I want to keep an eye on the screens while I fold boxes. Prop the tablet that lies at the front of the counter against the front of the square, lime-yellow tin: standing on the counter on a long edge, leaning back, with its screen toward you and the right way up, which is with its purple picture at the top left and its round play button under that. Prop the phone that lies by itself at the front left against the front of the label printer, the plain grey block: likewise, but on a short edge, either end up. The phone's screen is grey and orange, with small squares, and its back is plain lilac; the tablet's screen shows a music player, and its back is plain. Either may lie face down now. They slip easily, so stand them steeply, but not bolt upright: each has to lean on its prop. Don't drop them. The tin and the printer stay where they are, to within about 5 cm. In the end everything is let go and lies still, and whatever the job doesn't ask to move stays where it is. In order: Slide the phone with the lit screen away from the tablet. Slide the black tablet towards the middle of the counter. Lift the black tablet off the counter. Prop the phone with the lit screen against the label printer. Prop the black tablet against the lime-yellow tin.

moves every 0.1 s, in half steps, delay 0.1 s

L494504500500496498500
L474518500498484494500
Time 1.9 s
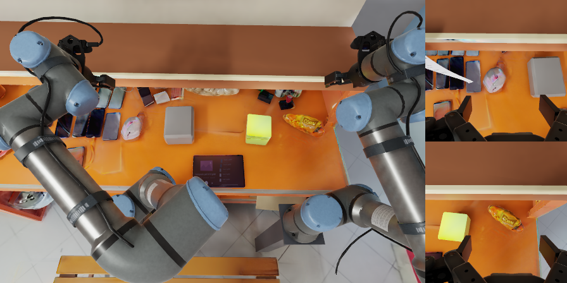C561 R607650391501589546600499499087 L405654390501589545600499500087

L444538499495468488500
L414560497491450481500
L393578487490436475500
L377592478490422473500
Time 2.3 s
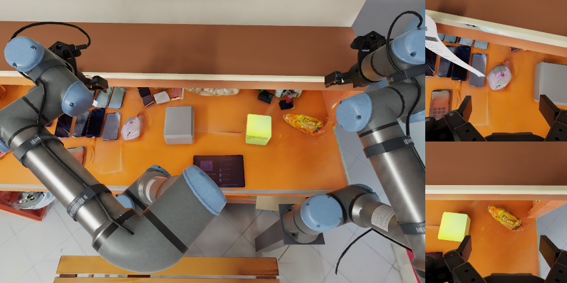C561 R607650391501589546600499499087 L392663389498591541596490527087

L370604464490414469500
L367612450488408469500
L372614436490406467500
L380614426490406469500
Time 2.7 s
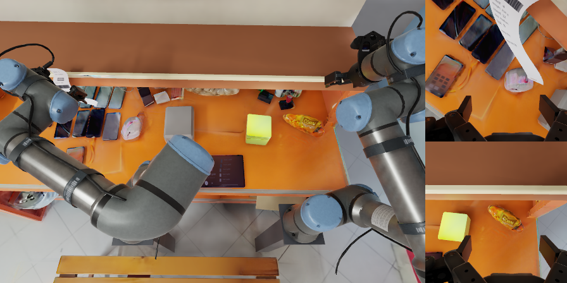C561 R607650391501589546600499499087 L368682381495595532564478574087

L395610421492408471500
L411602420492414473500
L429590423493422478500
L444576432495436480500
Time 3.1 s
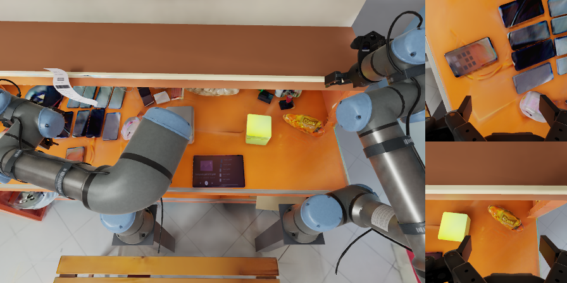C561 R607650391501589546600499499087 L351701367496597525512476596087

L461558446495450486500
L476536466497470490500
L491516485498486496500
L496504496
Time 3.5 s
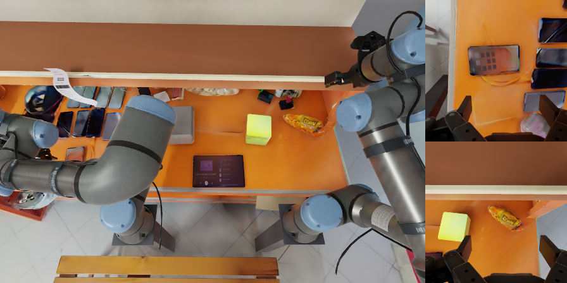C561 R607650391501589546600499499087 L346709360497597522488478597087

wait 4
L494506508
L476524529
L454552561
L440580592
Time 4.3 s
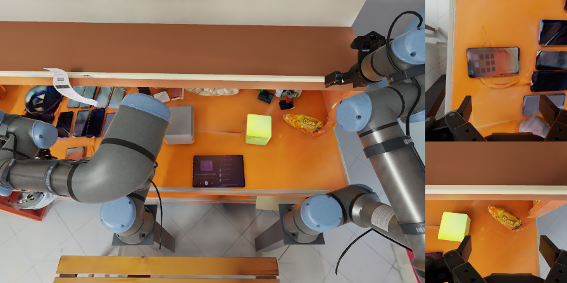C561 R607650391501589546600499499087 L343712364497597522487477597087

L439608616
L450628631
L468640634
L488638624
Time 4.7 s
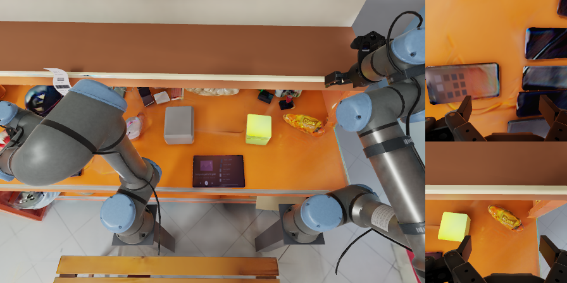C561 R607650391501589546600499499087 L333734386497597522487477597087

L502618600500498500500
L506580564
L504536530
L502510508
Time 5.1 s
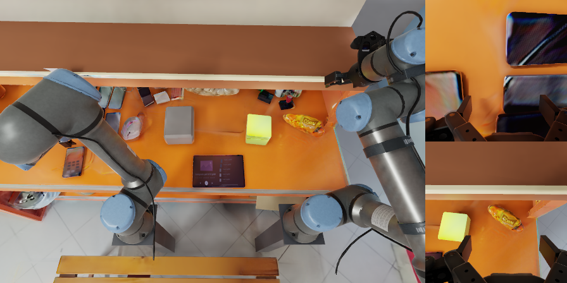C561 R607650391501589546600499499087 L334750400497597522486477596087

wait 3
R492506503498496498500
R465522514496486496500
R426544527493470492500
R384568535491454487500
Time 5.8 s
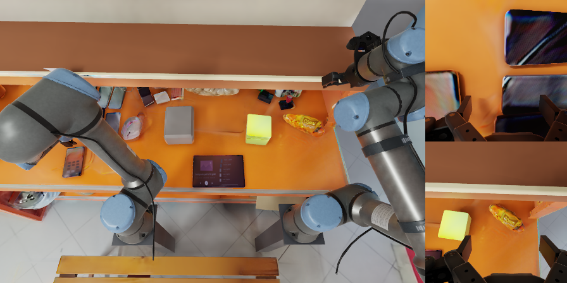C561 R602654393500590544600497506087 L334750400497597522486477596087

R348590533487438481500
R318608521485428477500
R299620504486420473500
R291628477486414471500
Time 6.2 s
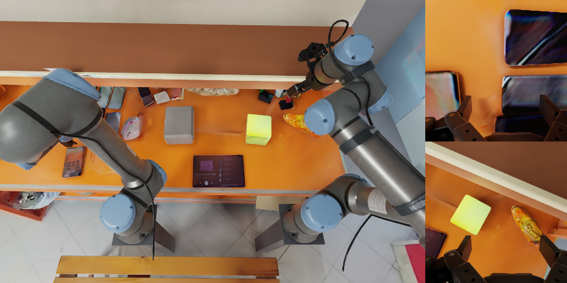C561 R572672397495593535587487547087 L334750400497597522486477596087

R291632451488412469500
R302630426490412469500
R319626409492414471500
R344618396494418474500
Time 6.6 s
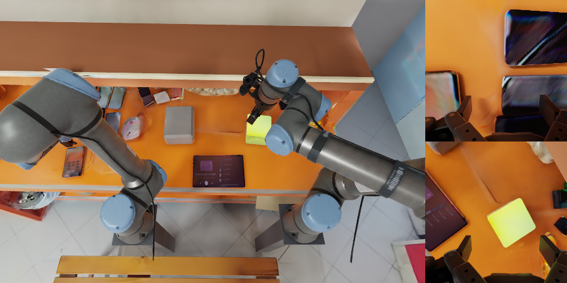C561 R536695386496596526546479586087 L334750400497597522486477596087

R374604396495428476500
R404586406497440480500
R432564426499454484500
R459540451499472490500
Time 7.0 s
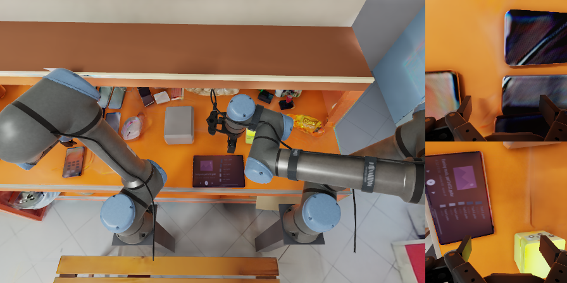C561 R517711369499597522506478597087 L334750400497597522486477596087

R483516477500488496500
R496504494
hold
hold
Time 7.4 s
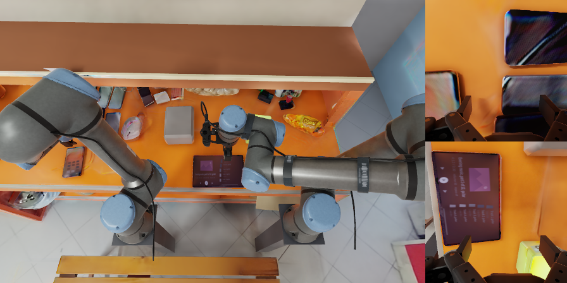C561 R515714366500597522500478597087 L334750400497597522486477596087

hold
R494508508
R480532525
R467568548
R462602570500498500500
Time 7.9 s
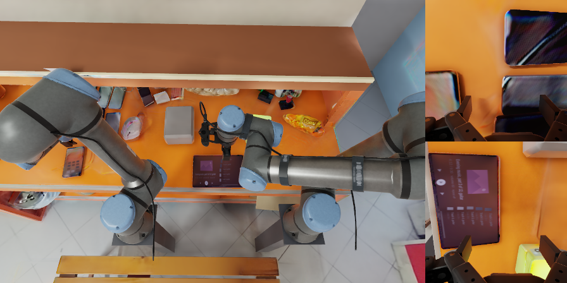C561 R512718370500597523500477597087 L334750400497597522486477596087

R467626582
R479636587
R491634580
R502614564
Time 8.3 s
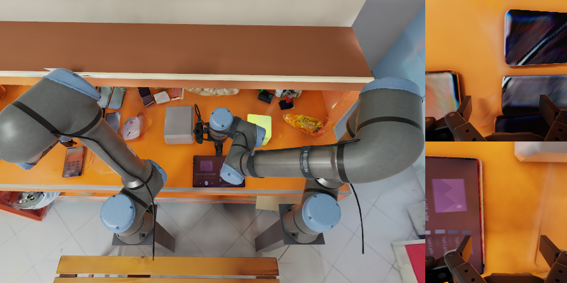C561 R507741385499597523499477597087 L334750400497597522486477596087

R505576542
R505536518
R502510504
hold
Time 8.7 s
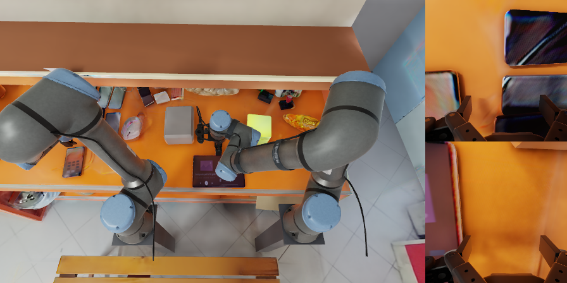C561 R507751390499597523499477597087 L334750400497597522486477596087

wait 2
L500510500
L502520500
L502522498
L504518498
L502510494
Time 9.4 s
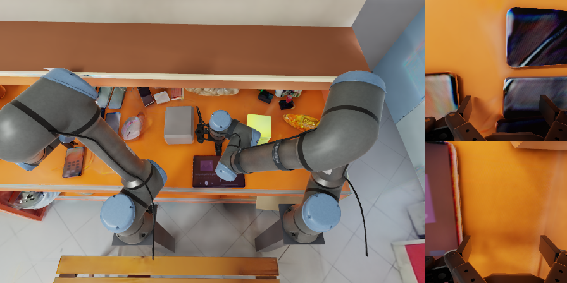C561 R507751390499597523499477597087 L334753400497597522487477596087

L502510492
R500508504 L503506482
R502518508 L503502476
R502518508 L506500468
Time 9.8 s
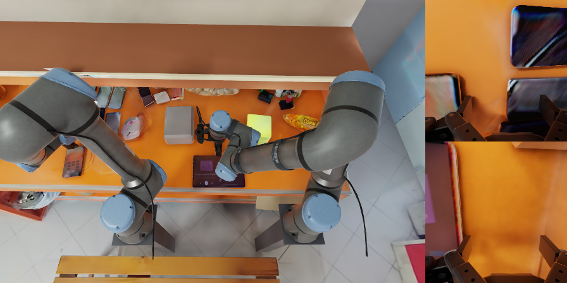C561 R507752390500597522499478597087 L334754398497597522487477596087

R500512506 L506500470
R500506498 L504500470
R500506494 L504500470
R501504484 L504500468
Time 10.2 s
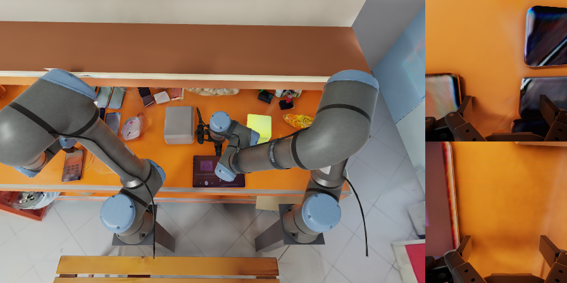C561 R508754390500597522499478597087 L335754393497597522487477596087

R499500478 L506500470
R500498474 L506500470
R500498474 L506500470
R500498474 L504500470
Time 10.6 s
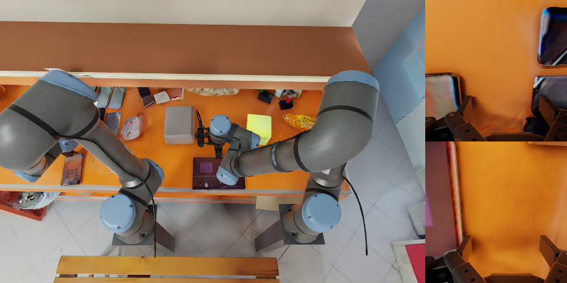C561 R508755386500597522499478597087 L336754388497597522487477596087

R500498474 L504500470
R500498474 L504500470
R500498474 L506500470
R500498472 L506500470
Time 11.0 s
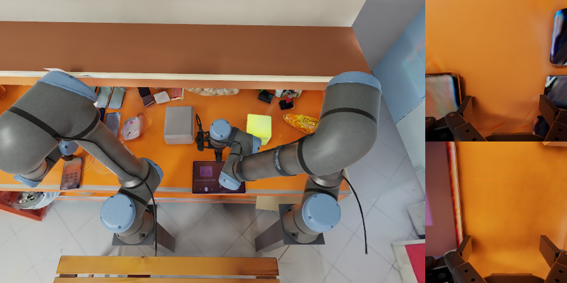C561 R507755381500597522499478597087 L336754383497597522487477596087

R500498472 L506500470
R502498472 L506500470
R502498474 L506500470
R502498474 L506500470
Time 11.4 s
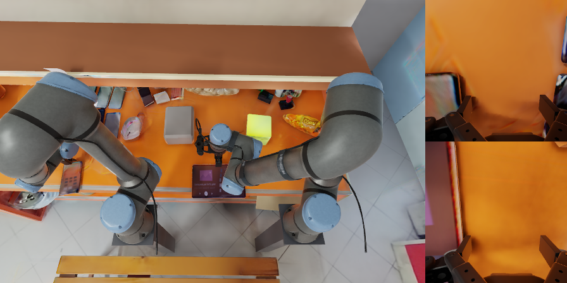C561 R508754376500597522499478597087 L337754378497597523487477596087

R500498474 L504502470
R499498484 L503502480
R500488494500502500460 L502490492500500500460
R500478504500502500460 L502478502500500500460
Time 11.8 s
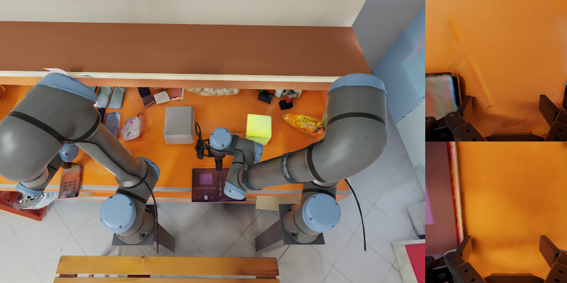C561 R508754373500597522499478597087 L337754375497597522487477596087

R500466506516502499460 L500468504516500503460
R498466508534500500475 L498466504534500504474
R500466506548500501491 L500466502546500507490
R498466506548500501500 L500466502546500507500
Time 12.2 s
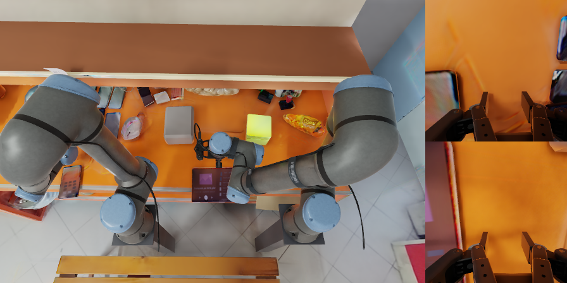C561 R508749374500593538500462593045 L337748376495592538487462591044

R498464504546500501500 L502468502546500507500
R498464504546500501500 L500468502546500507500
R500476502530500502500 L500478500530500504500
R500488502514500501500 L500488500512500503500
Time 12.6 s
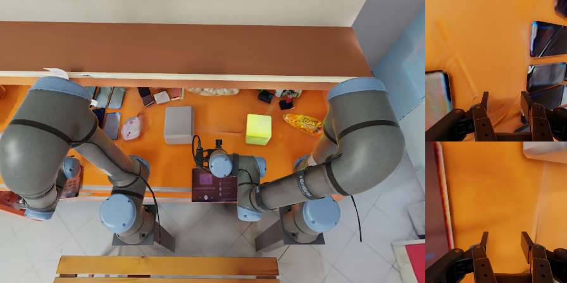C561 R508743374500579562500438579045 L337743376492579561489438578044

hold
hold
hold
hold
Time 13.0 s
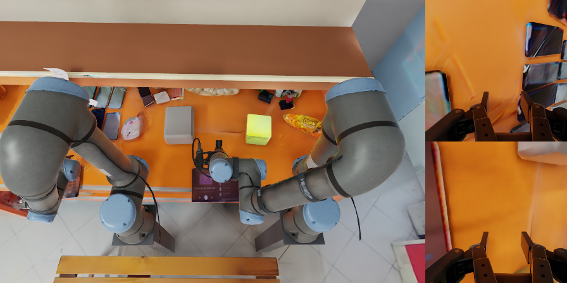C561 R508743374500579562500438579045 L337742376492579561489438578044

L497500490
L484502465
L472502428498498500500
L463502391496496498500
L464498368496494498500
L469494352
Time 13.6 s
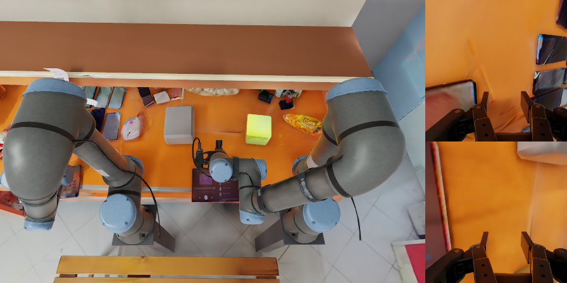C561 R508743374500579562500438579045 L332743359491580559487440579044

L483490351500496500500
L495486357502496500500
L506486372506494502500
L513484395506496502500
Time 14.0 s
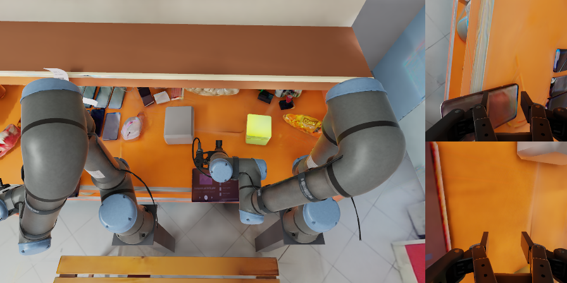C561 R508743374500579562500438579045 L330741334490579560485439578044

L513486421506496502500
L511490453
L503496478
L500498494
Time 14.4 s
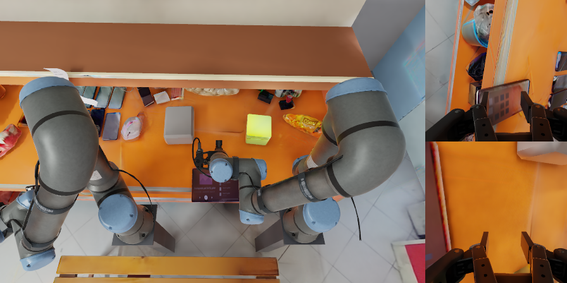C561 R508743374500579562500438579045 L332739323488577562484437576044

hold
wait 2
L502504498502502500500
L506514496508504498500
L512526495514508495500
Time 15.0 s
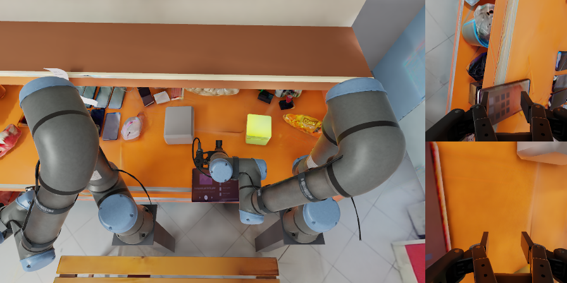C561 R508743374500578562500438578045 L332740323489577563485436575044

L518536493523510491500
L527544492531514492500
L531546492540514494500
L532544494546512497500
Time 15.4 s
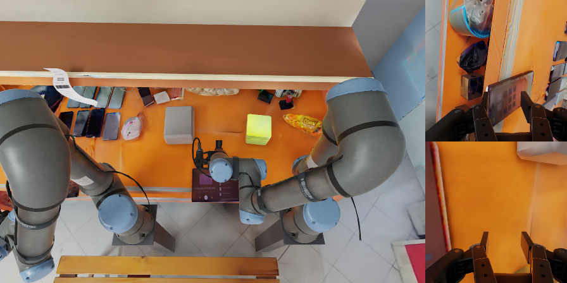C561 R508743374500578562500438578045 L337747322498565576487424564044

L530536498552508501500
L530530500554504503500
L524520501556498509500
L520514499553494511500
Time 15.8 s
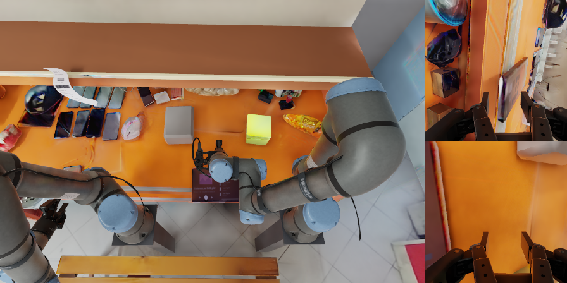C561 R508743374500578562500438578045 L342752322500536593490407536044

L514506499551488515500
L510502497545486515500
L506498498537486512500
L502498496527488510500
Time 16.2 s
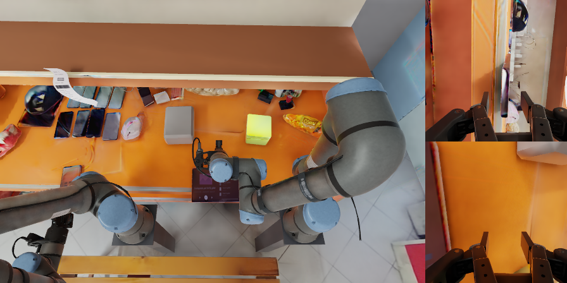C561 R508743374500578562500438578045 L344753321490508599497400507044

L502498498518492505500
L500500498508496502500
hold
hold
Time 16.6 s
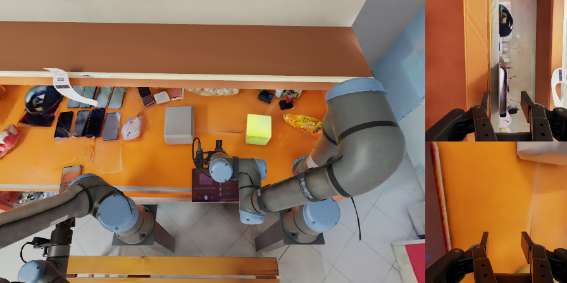C561 R508743374500578562500438578045 L344753321487500599500400500044

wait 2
R491500487
R471502452498496500500
R446502400498492500500
R433500354498488498500
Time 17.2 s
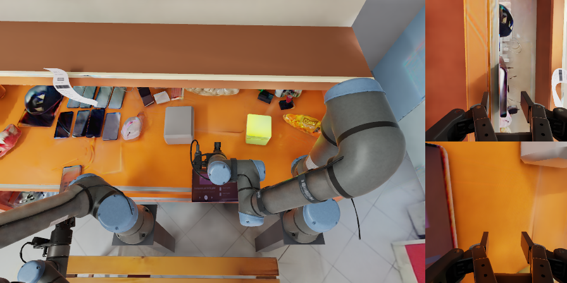C561 R503743367499579561498439579045 L344753321487500599500400500044

R433496324502488498500
R446492310504488498500
R463488313506488500500
R480482330506488502500
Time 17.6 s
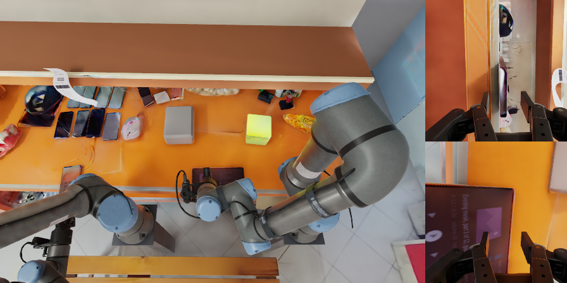C561 R493742335495578563492437577045 L344753321487500599500400500044

R494482365508490502500
R501488414506494502500
R502496460
R501500490
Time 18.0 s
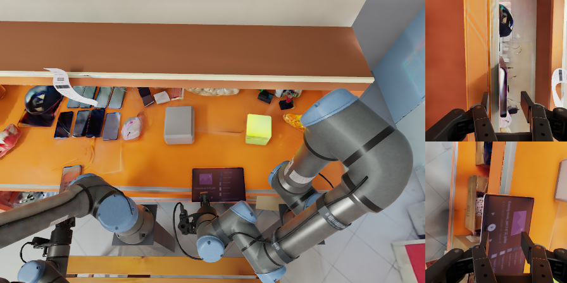C561 R493739317491575566489434574045 L344753321487500599500400500044

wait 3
R502504498
R508514498506504496500
R516528497516510493500
R526540498527514492500
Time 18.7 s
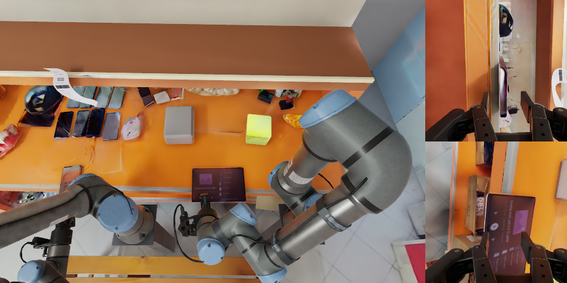C561 R494741317494573568490432572045 L344753321487500599500400500044

R532544498535516492500
R536546500543516493500
R536542500550514495500
R536536502554510499500
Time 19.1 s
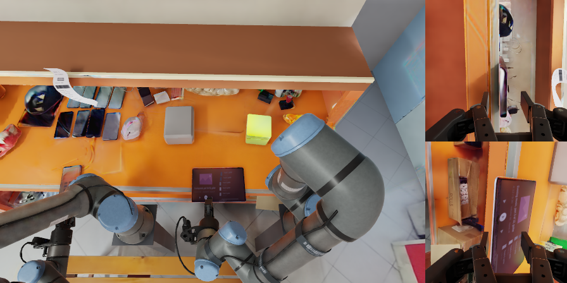C561 R500749317505554584492416554045 L344753321487500599500400500044

R536528504556506503500
R530520504556502505500
R524514501554496507500
R516508499550492509500
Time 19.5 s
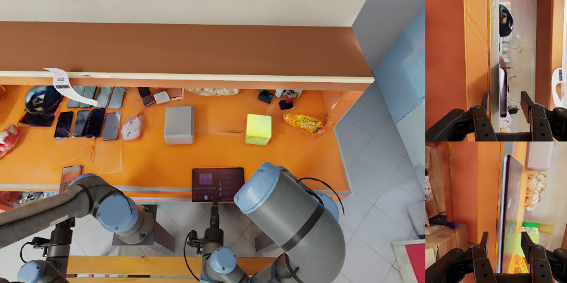C561 R505753317506522597496403522045 L344753321487500599500400500044

R512504497542490509500
R508502497532490506500
R504500496518492503500
R502500500508496500500
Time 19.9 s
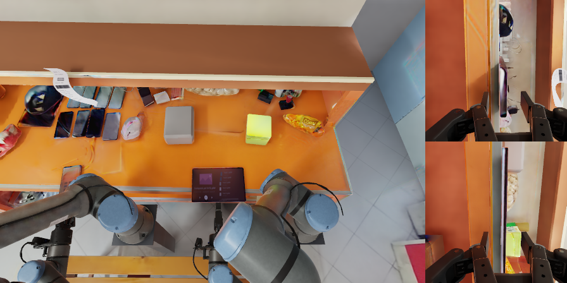C561 R507754317499501600500400501045 L344753321487500599500400500044

hold
hold
hold
hold
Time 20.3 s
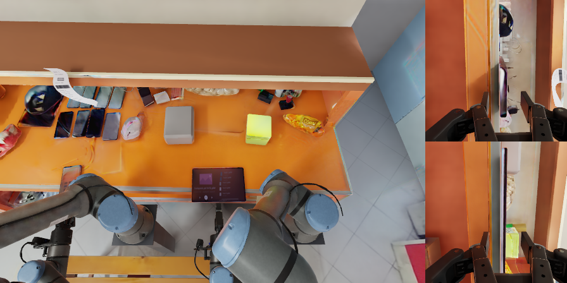C561 R507754317499500600500400500045 L344753321487500599500400500044

R499500510 L499500512
R501500522 L497500522
R500502530 L496500530
R500502532 L496500528
R500500530 L498500530
R502500530 L498500528
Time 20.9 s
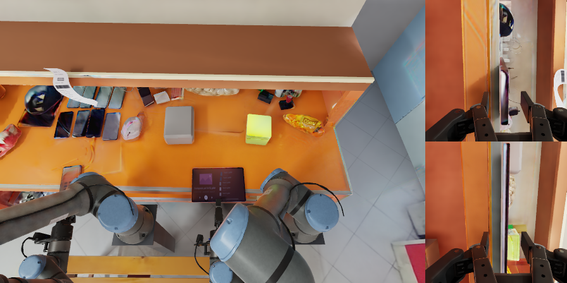C561 R507754323499500600499400500045 L343753326487500599500400500044

R501500520 L499500520
R499500518500500502482 L497500516500500500483
R499500518500500502483 L497500518500500500483
R501500520500500500483 L499500520500500500483
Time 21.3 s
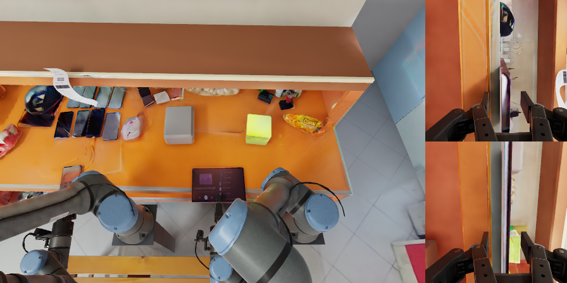C561 R507754326499500600500400500029 L343753330487500599500400500029

R501500512500500500471 L499500512500500500470
R500498504500500500472 L500500504500500500472
R500498500500500500473 L500500500500500500472
R500498500500500500489 L500500500500500500485
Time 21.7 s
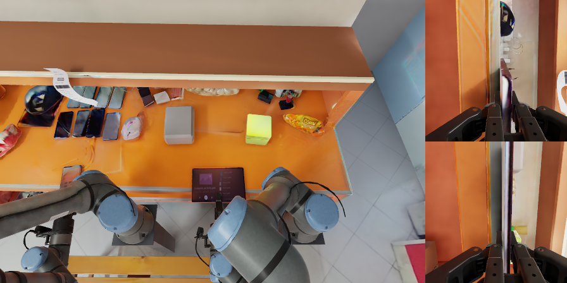C561 R507754328499500600500400500009 L343753331487500599500400500013

R500500500500500500491 L500500500500500500487
R500500500500500500491 L500500500500500500487
R500500500500500500491 L500500500500500500487
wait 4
R500488500 L500488500
R500478500 L500478500
R500468500 L500468500
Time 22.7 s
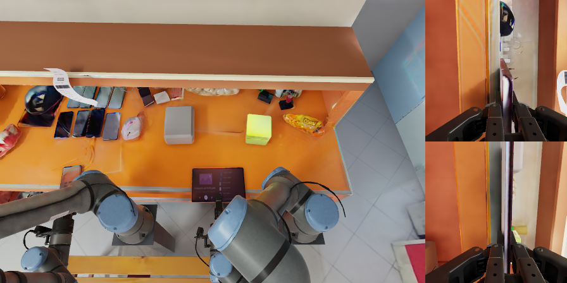C561 R507752328499500600500400500009 L343752331487500599500400500013

R500468500 L500468500
R500468500 L500468500
R500470500 L502468502
R500480500 L502478502
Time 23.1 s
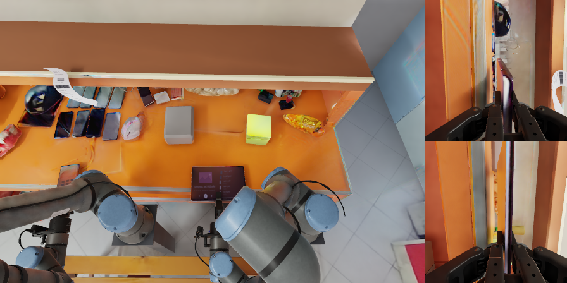C561 R507747328499500600500400500009 L343746331487500599500400500013

R500490500 L502490502
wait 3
L502498504
L509496513498508502490
L520492527494518506490
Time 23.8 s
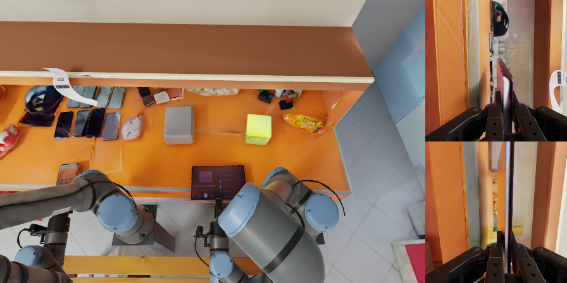C561 R507746328499500600500400500009 L343745332488500599500400500013

L533488544487532509490
L545484555485540513490
L556480564481550515490
L568476570481556519490
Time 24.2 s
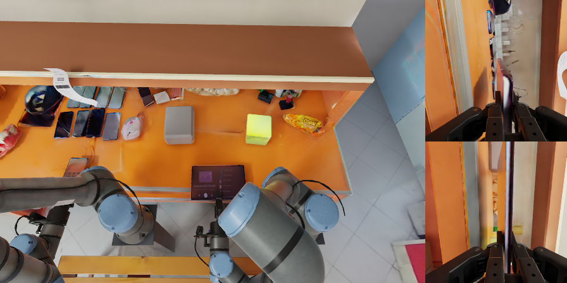C561 R507746328499500600500400500009 L351742341510508599508401508013

L578472573479562523490
L588468574478568527490
L598466568478572531490
L606464565478574533490
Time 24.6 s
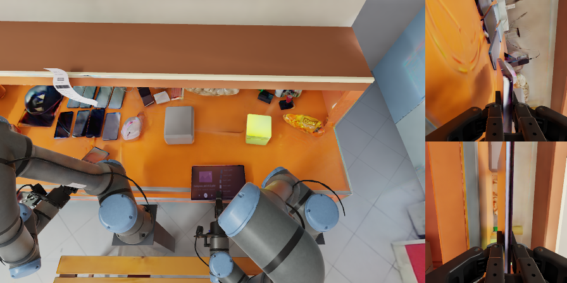C561 R507746328499500600500400500009 L366737354547526585528405514013

L611462555480574535490
L613458547482576537490
L616456537484574537490
L614454529488572539490
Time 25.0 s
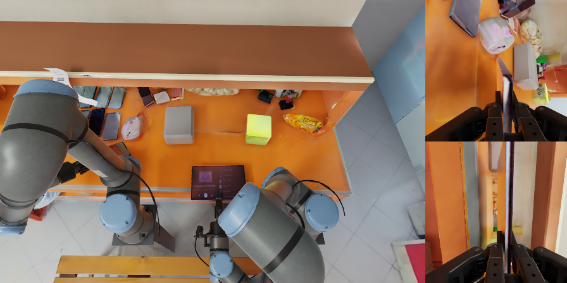C561 R507746328499500600500400500009 L387730363571548552553415505013

L611454519490568539490
L606454511494566538490
L600456504496560536490
L590458498498556534490
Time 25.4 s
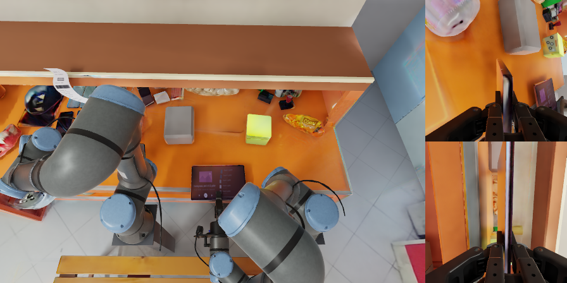C561 R507746328499500600500400500009 L407722366572567518569430483013

L579460493500548532490
L565464490502542526490
L553470489503532520490
L539478492503524516490
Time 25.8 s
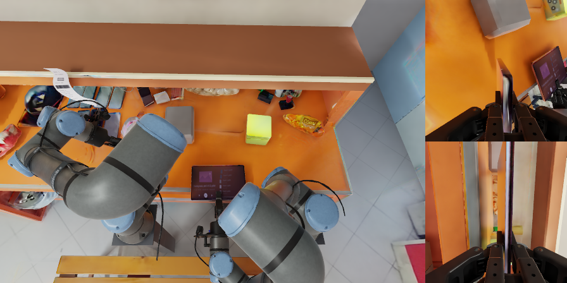C561 R507746328499500600500400500009 L420716364562578500573442463013

L522486495501514510490
L508492498502506506490
hold
hold
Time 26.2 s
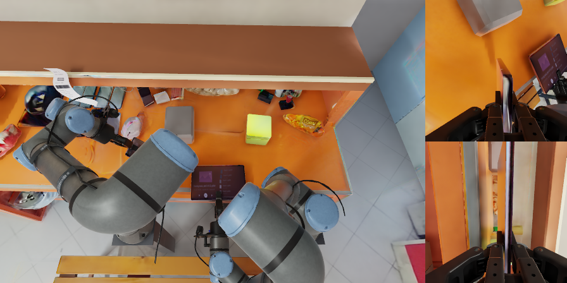C561 R507746328499500600500400500009 L422714363559581497573446458013

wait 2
L500502502500504500490
L506504506500512504490
L511508511501524510490
L519512517503536516490
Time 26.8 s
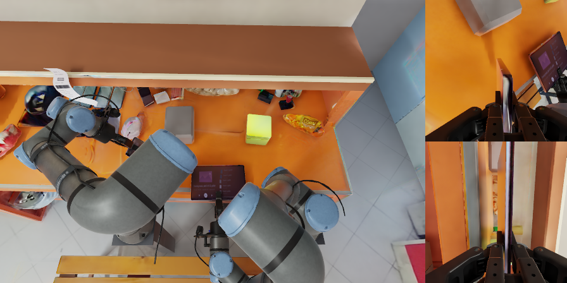C561 R507746328499500600500400500009 L423715364556582493571447454013

L527516524505548520490
L536518534507556524490
L548518541510562527490
L557518550512564529490
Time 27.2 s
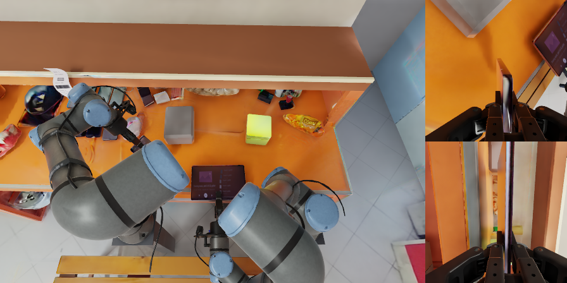C561 R507746328499500600500400500009 L429718369540590481559459431013

L569518552514566527490
L579514555516564527490
L589512552519560523490
L595508548519556521490
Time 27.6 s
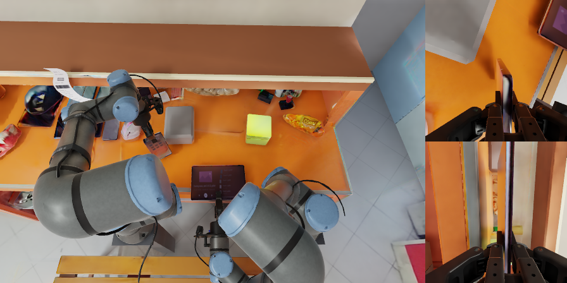C561 R507746328499500600500400500009 L443721378515597479532475409013

L594506540519550517490
L586504531517542513490
L569502522513532509490
L543500515508520504490
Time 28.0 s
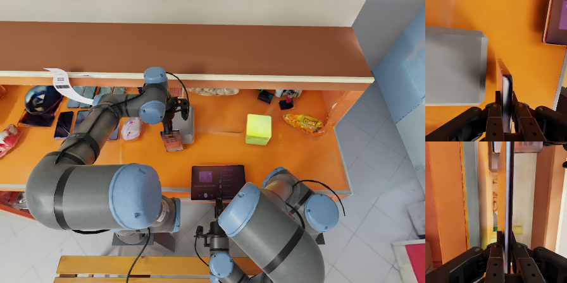C561 R507746328499500600500400500009 L459722384502599487507487401013

L520498507504508502490
L504498504
hold
hold
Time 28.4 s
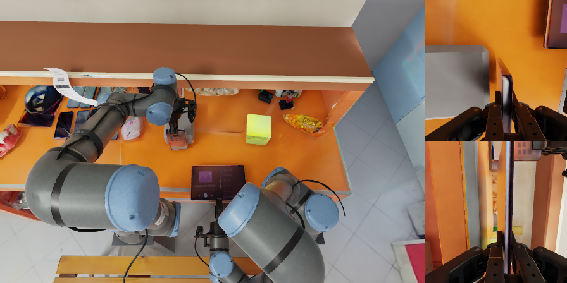C561 R507746328499500600500400500009 L461722385501599488504488401013

hold
L500502506
L500504508
L499506510498500500490
L499506510
L500506508
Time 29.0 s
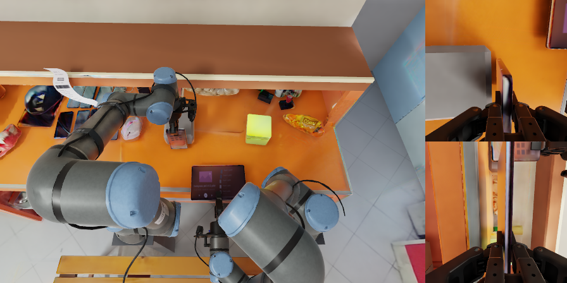C561 R507746328499500600500400500009 L461723386500599488504488401013

L500504506
L500504506
L500504506
L500504506
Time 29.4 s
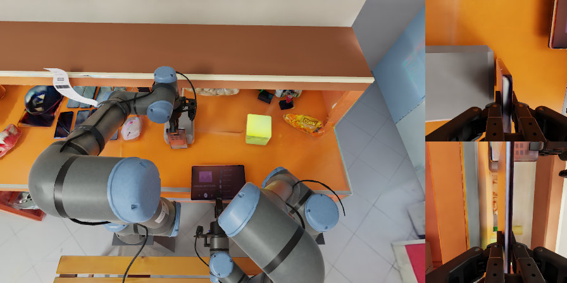C561 R507746328499500600500400500009 L461724387500599487504487401013

L500504504498500500490
L500502506
L500504504
L498502504
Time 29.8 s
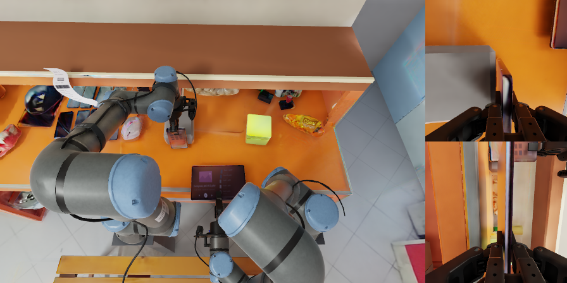C561 R507746328499500600500400500009 L461724388500599487504487401013

L498504504
L500504504
L500504506
L500502504
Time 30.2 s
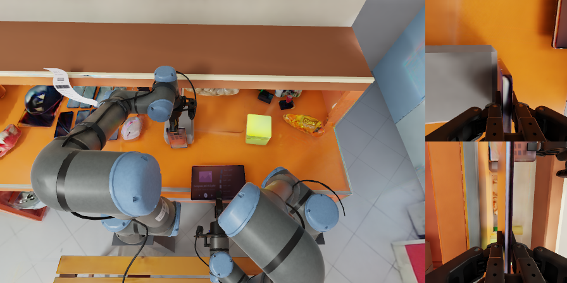C561 R507746328499500600500400500009 L461725389500599486504486401013

hold
L500502502
L500504502
L500504502
L500504500498500500514
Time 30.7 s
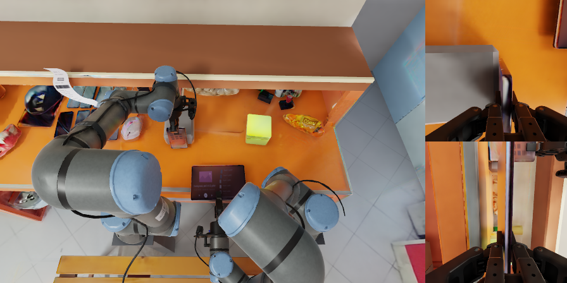C561 R507746328499500600500400500009 L461725389500599487504487401013

L500504498498500500511
L500502498498500500511
hold
hold
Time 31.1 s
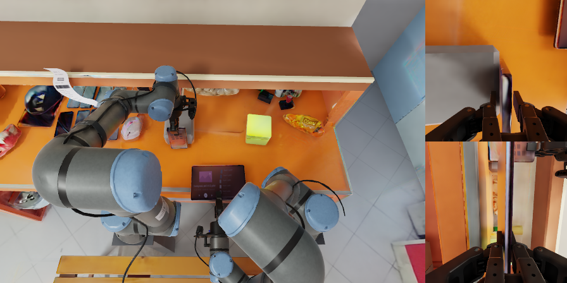C561 R507746328499500600500400500009 L461726389501599486504486401024

hold
hold
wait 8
L500502498500500500516
L500502498500500500516
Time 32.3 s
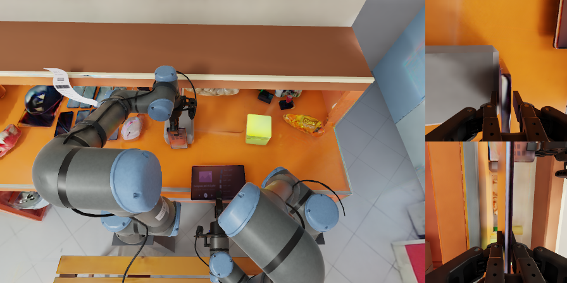C561 R507746328499500600500400500009 L461726389501599486504486401024

L500500500500500500515
hold
hold
hold
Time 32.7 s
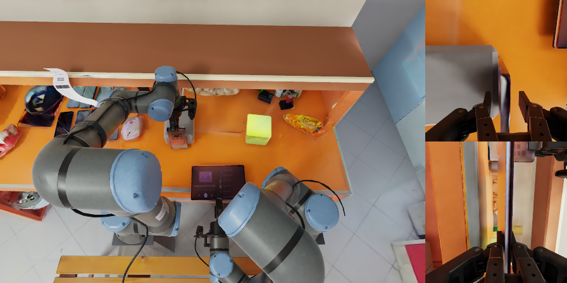C561 R507746328499500600500400500009 L461725389501599486504486401039

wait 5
L500490500
L500478498
L500468498
L500466498
L500466500
L500466500
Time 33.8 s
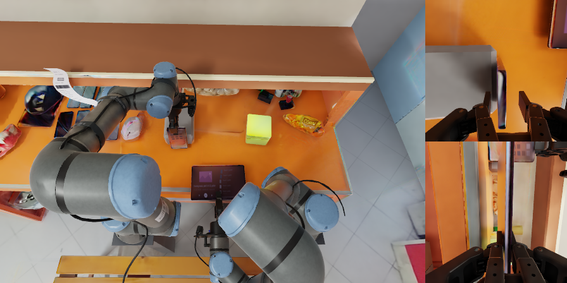C561 R507746328499500600500400500009 L461720389501599486504486401039

L500468500
L500468498
L500468498
L500466498
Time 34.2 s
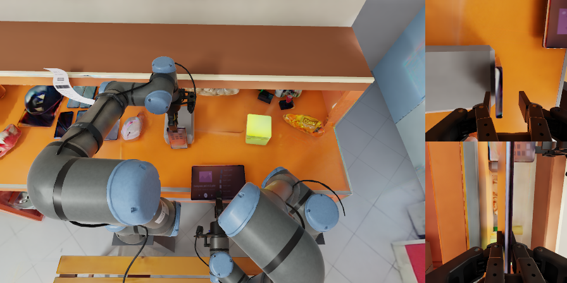C561 R507746328499500600500400500009 L461714389501599486504486401039

L500478500
L500488500
hold
hold
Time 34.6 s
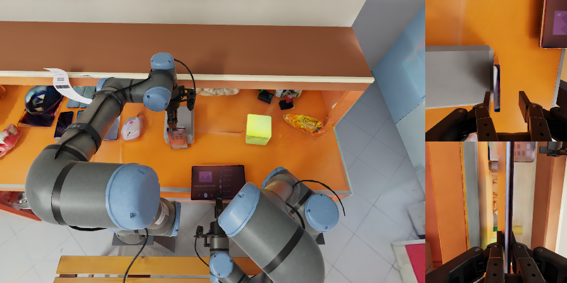C561 R507746328499500600500400500009 L461711389501599486504486401039

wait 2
R506498504502502500491
R517490511512506501491
R533476520524512501491
R545462523540516500491
R551446521550516501491
R549434511562514500491
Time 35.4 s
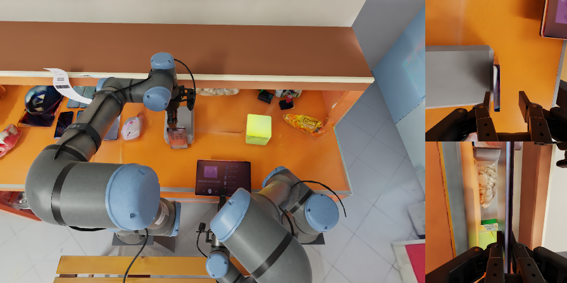C561 R514739331508479597500402479009 L461711389501599486504486401039

R538422498566508500491
R523420481570502498491
R506424468566494496491
R492436459563490492491
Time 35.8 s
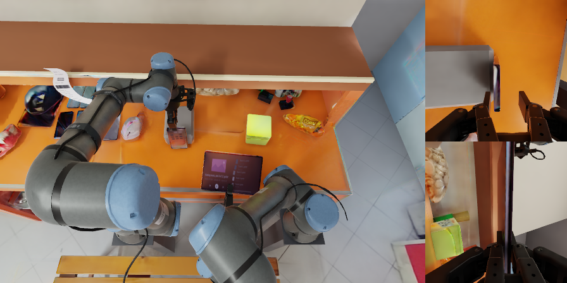C561 R519725329509441580498420441009 L461711389501599486504486401039

R483450459553486491491
R478466463541488490491
R484482473526490494491
R493494488512496497491
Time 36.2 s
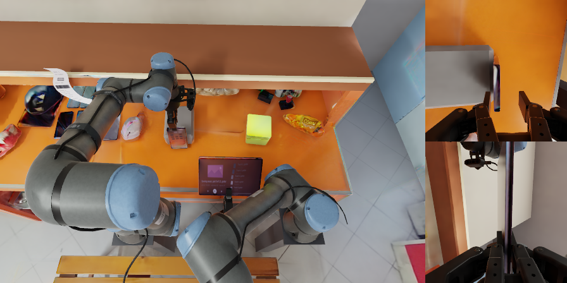C561 R516718323500421562500438421009 L461711389501599486504486401039

hold
hold
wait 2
L514498493496502500500
L554492475488504495500
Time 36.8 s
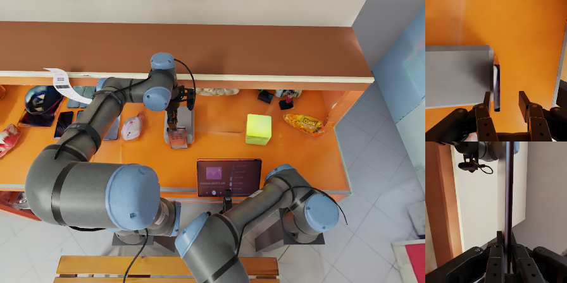C561 R516718322500420560500440420009 L461711388501599486504486401039

L610480447475504490500
L656468413463504488500
L680454383454504491500
L681442357450506497500
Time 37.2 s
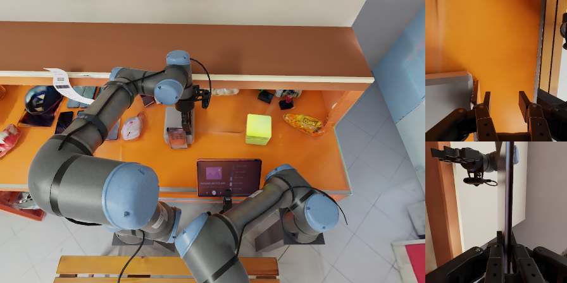C561 R516718322500420560500440420009 L485706375506594466500466406039

L668434346450504503500
L642434348453502509500
L606444372461502510500
L565462414475502508500
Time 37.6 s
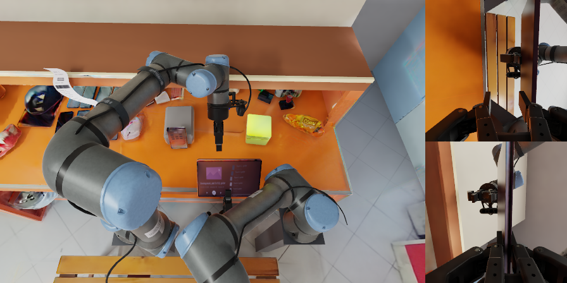C561 R516718322500420560500440420009 L512694348502580440500440420039

L528484462488502503500
L509498491
hold
hold
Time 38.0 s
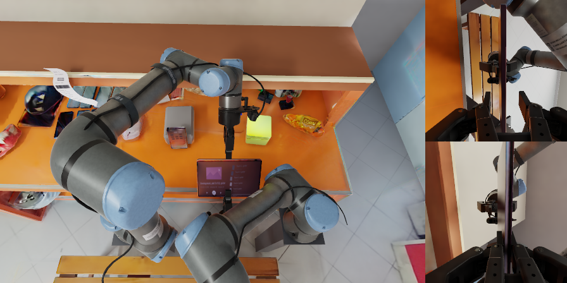C561 R516718322500420560500440420009 L515692344500577436500436423039

hold
L501520486
L501554458
L500568442
L500544460
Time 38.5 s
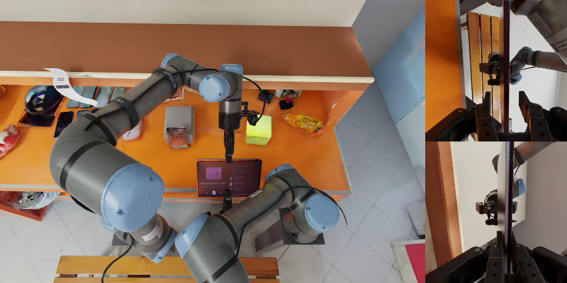C561 R516718322500420560500440420009 L515699338500577436500436423039

L501512486
hold
hold
hold
L500500500500500500460
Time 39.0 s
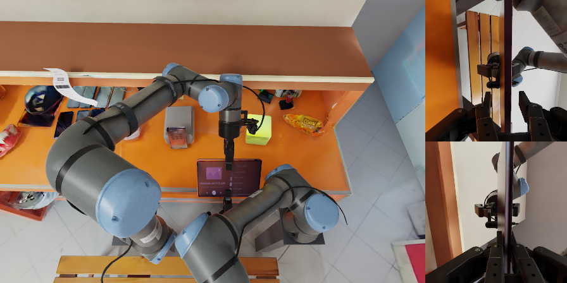C561 R516718322500420560500440420009 L515701336500577436500436423039

L500500500500500500460
L500500500500500500461
L500500500500500500477
L500500500500500500491
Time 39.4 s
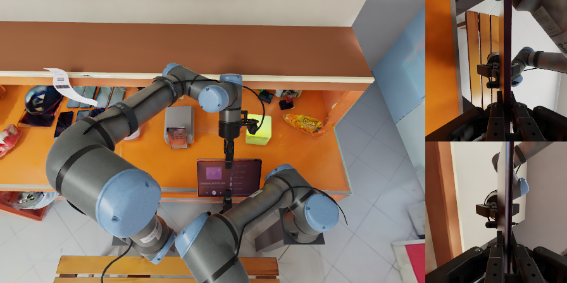C561 R516718322500420560500440420009 L515701336500577436500436423009

L500500500500500500491
L500500500500500500491
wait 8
R500500500500500500540
R500500500500500500540
R500500500500500500540
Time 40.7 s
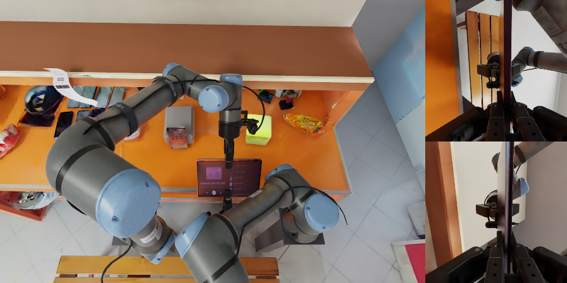C561 R516718322500420560500440420020 L515701336500577436500436423009

R500500500500500500539
R500500500500500500526
R500500500500500500513
hold
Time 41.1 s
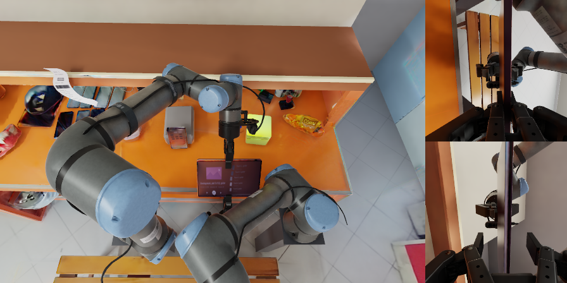C561 R516718322500420560500440420059 L515701336500577436500436423009

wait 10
L507474514508496506491
L524426540521490519491
L533404550526486526491
L522434531517490517491
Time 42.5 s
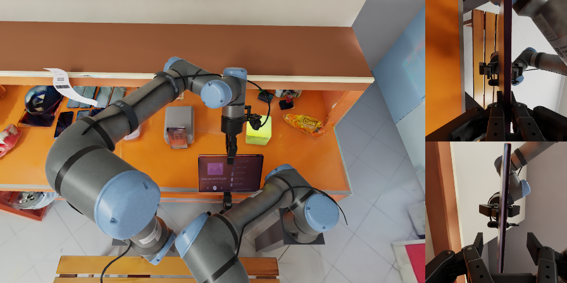C561 R516718322500420560500440420060 L519690342496583444509445417009

L505482508504496506491
hold
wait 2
L507508510502502500491
L526528540510506497491
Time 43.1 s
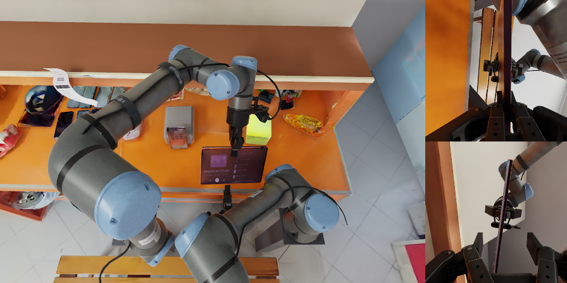C561 R516718322500420560500440420060 L520688343494584446512447416009

L553556579520512493491
L579580613531516492491
L598596632537520490491
L608602639541520490491
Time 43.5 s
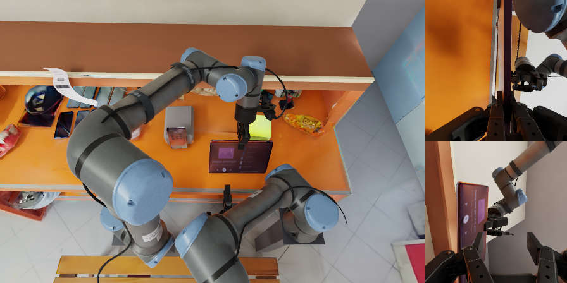C561 R516718322500420560500440420060 L532701361494592461503461408009

L610600633541518488491
L603590617537516490491
L585572589531512492491
L557546558520508495491
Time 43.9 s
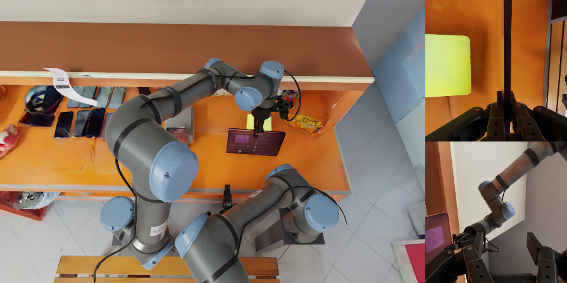C561 R516718322500420560500440420060 L550718382497599483491483402009

L526520526510504497491
L509504509
hold
hold
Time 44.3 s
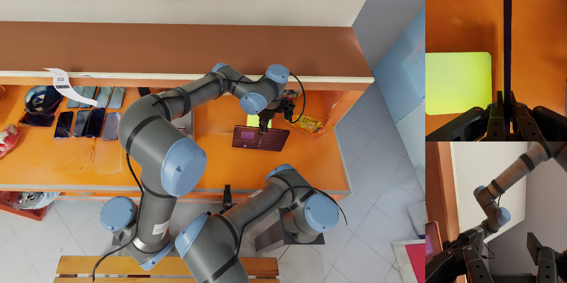C561 R516718322500420560500440420060 L553720386498599488489488401009

hold
L500502504
L502506508
L501508510
L501508510
L501504510
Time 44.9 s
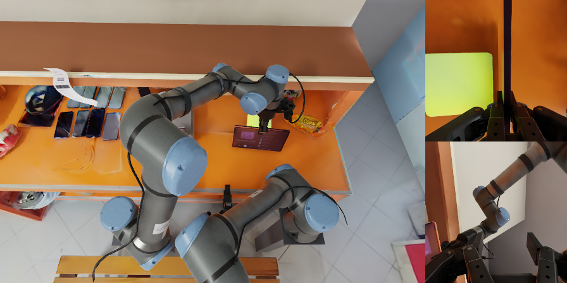C561 R516718322500420560500440420060 L554721386498599488489488401009

L501504510
L501504510
L499504510
L500504508
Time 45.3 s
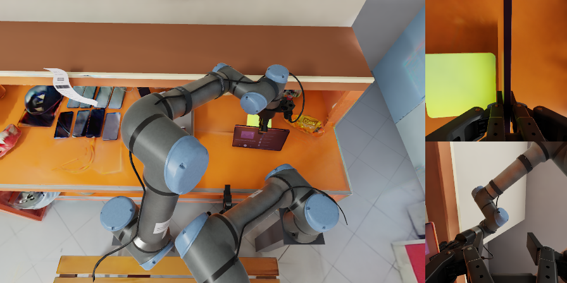C561 R516718322500420560500440420060 L554722388498599488489488401009

L500502508
L500502508
L500502506
L500502506
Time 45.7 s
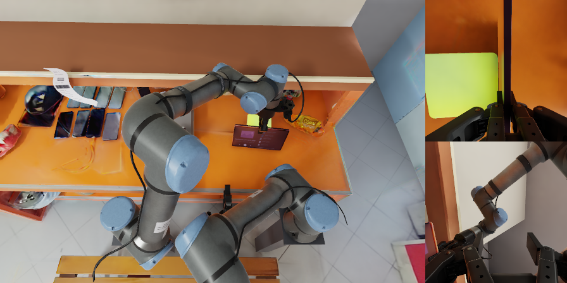C561 R516718322500420560500440420060 L554723388498599488489488401009

L500502506
L502502508
L502502506
L500502504
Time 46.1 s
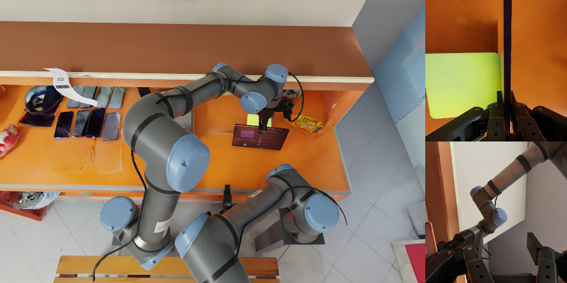C561 R516718322500420560500440420060 L554723389498599488489488401009

L500504504
L500504504
L500506504
L498504504
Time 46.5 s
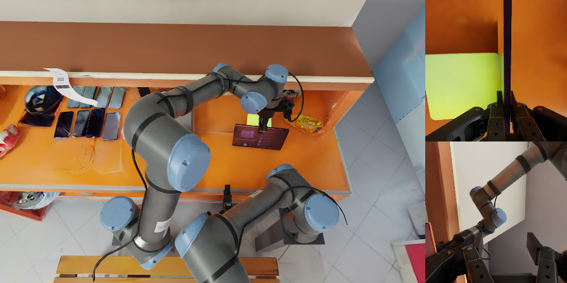C561 R516718322500420560500440420060 L554724389498599488489488401009

L498504504
L498504502500500500514
L498504500500500500511
L498504500500500500511
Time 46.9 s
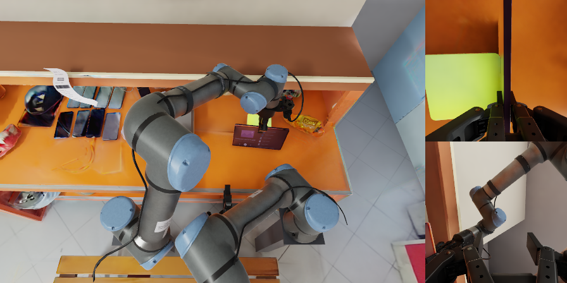C561 R516718322500420560500440420060 L554724390499599488489488401017

hold
hold
hold
hold
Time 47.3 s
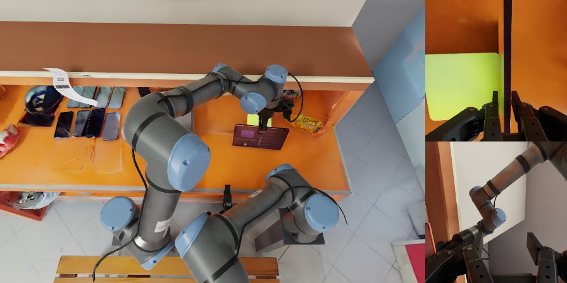C561 R516718322500420560500440420060 L554724390499599488489488401020

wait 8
L500500500500500500520
L500500500500500500520
L500500500500500500519
L500500500500500500506
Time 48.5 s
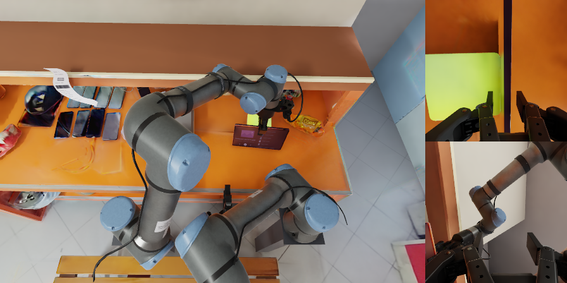C561 R516718322500420560500440420060 L554724390499599488489488401040

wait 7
L500488500
L500476500
L500466500
L502462500
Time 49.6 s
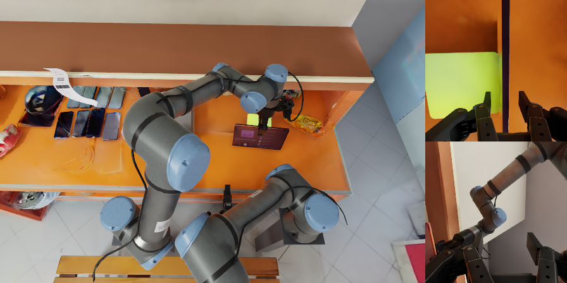C561 R516718322500420560500440420060 L554722389498599488489488401039

L502464500
L502462500
L502464500
L502462500
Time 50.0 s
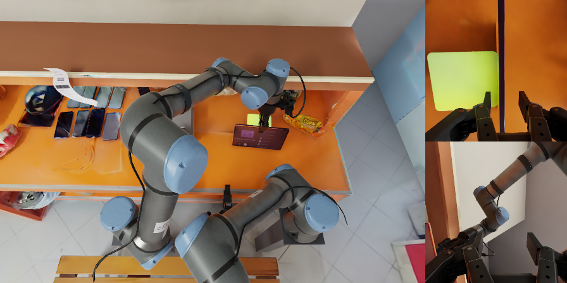C561 R516718322500420560500440420060 L554716389499599488489488401039

L502464500
L502462498
L500474498
L502486500
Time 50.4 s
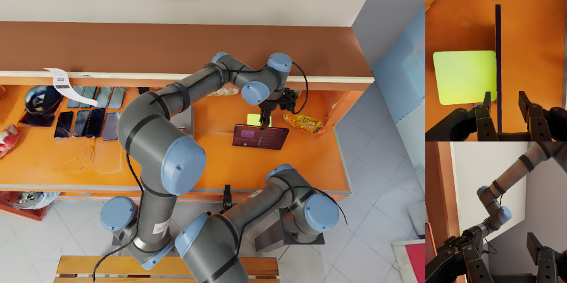C561 R516718322500420560500440420060 L554710389499599488489488401039

L502496500
hold
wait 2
L493490490
L468468462
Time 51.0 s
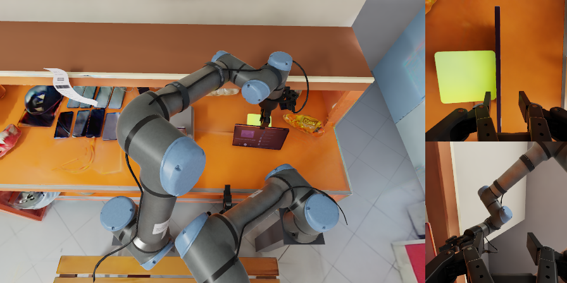C561 R516718322500420560500440420060 L554710389499599488489488401039

L433442422
L401424386
L380426362
L373438354
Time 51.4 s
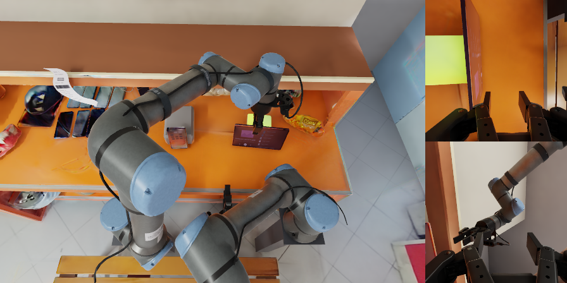C561 R516718322500420560500440420060 L539698372499599488489488401039

L378456360
L401474384
L435488424
L470498464
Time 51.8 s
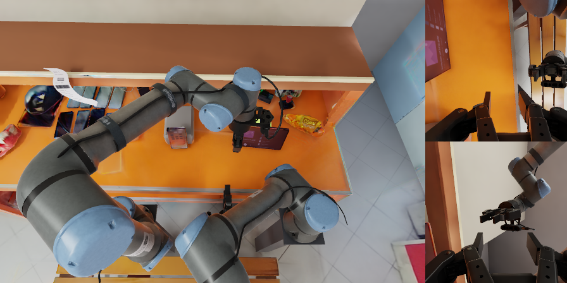C561 R516718322500420560500440420060 L520692350499599488489488401039

L493500492
hold
hold
hold
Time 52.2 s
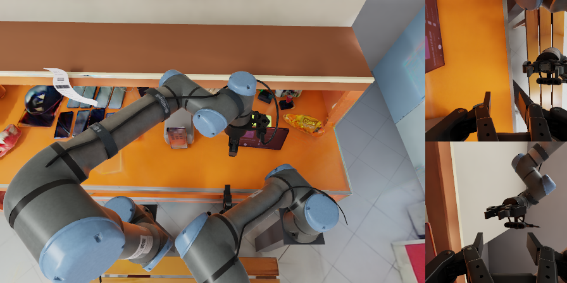C561 R516718322500420560500440420060 L519692349499599488489488401039

hold
hold
hold
hold
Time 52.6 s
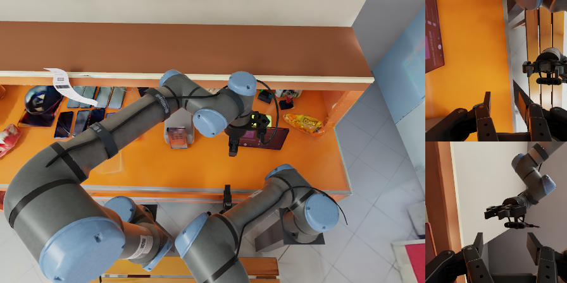C561 R516718322500420560500440420060 L519692349499599488489488401039

hold
hold
hold
hold
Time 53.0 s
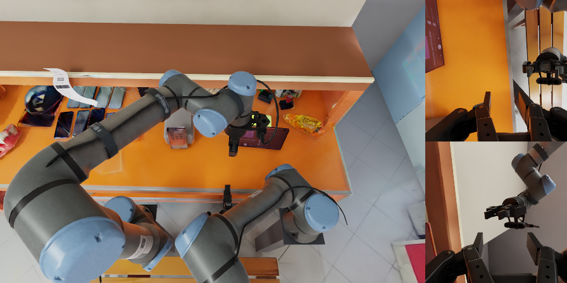C561 R516718322500420560500440420060 L519692349499599488489488401039

hold
hold
hold
hold
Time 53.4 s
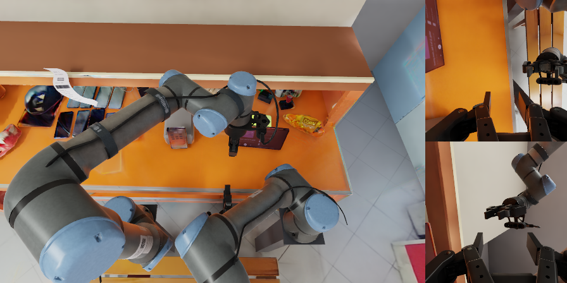C561 R516718322500420560500440420060 L519692349499599488489488401039

done
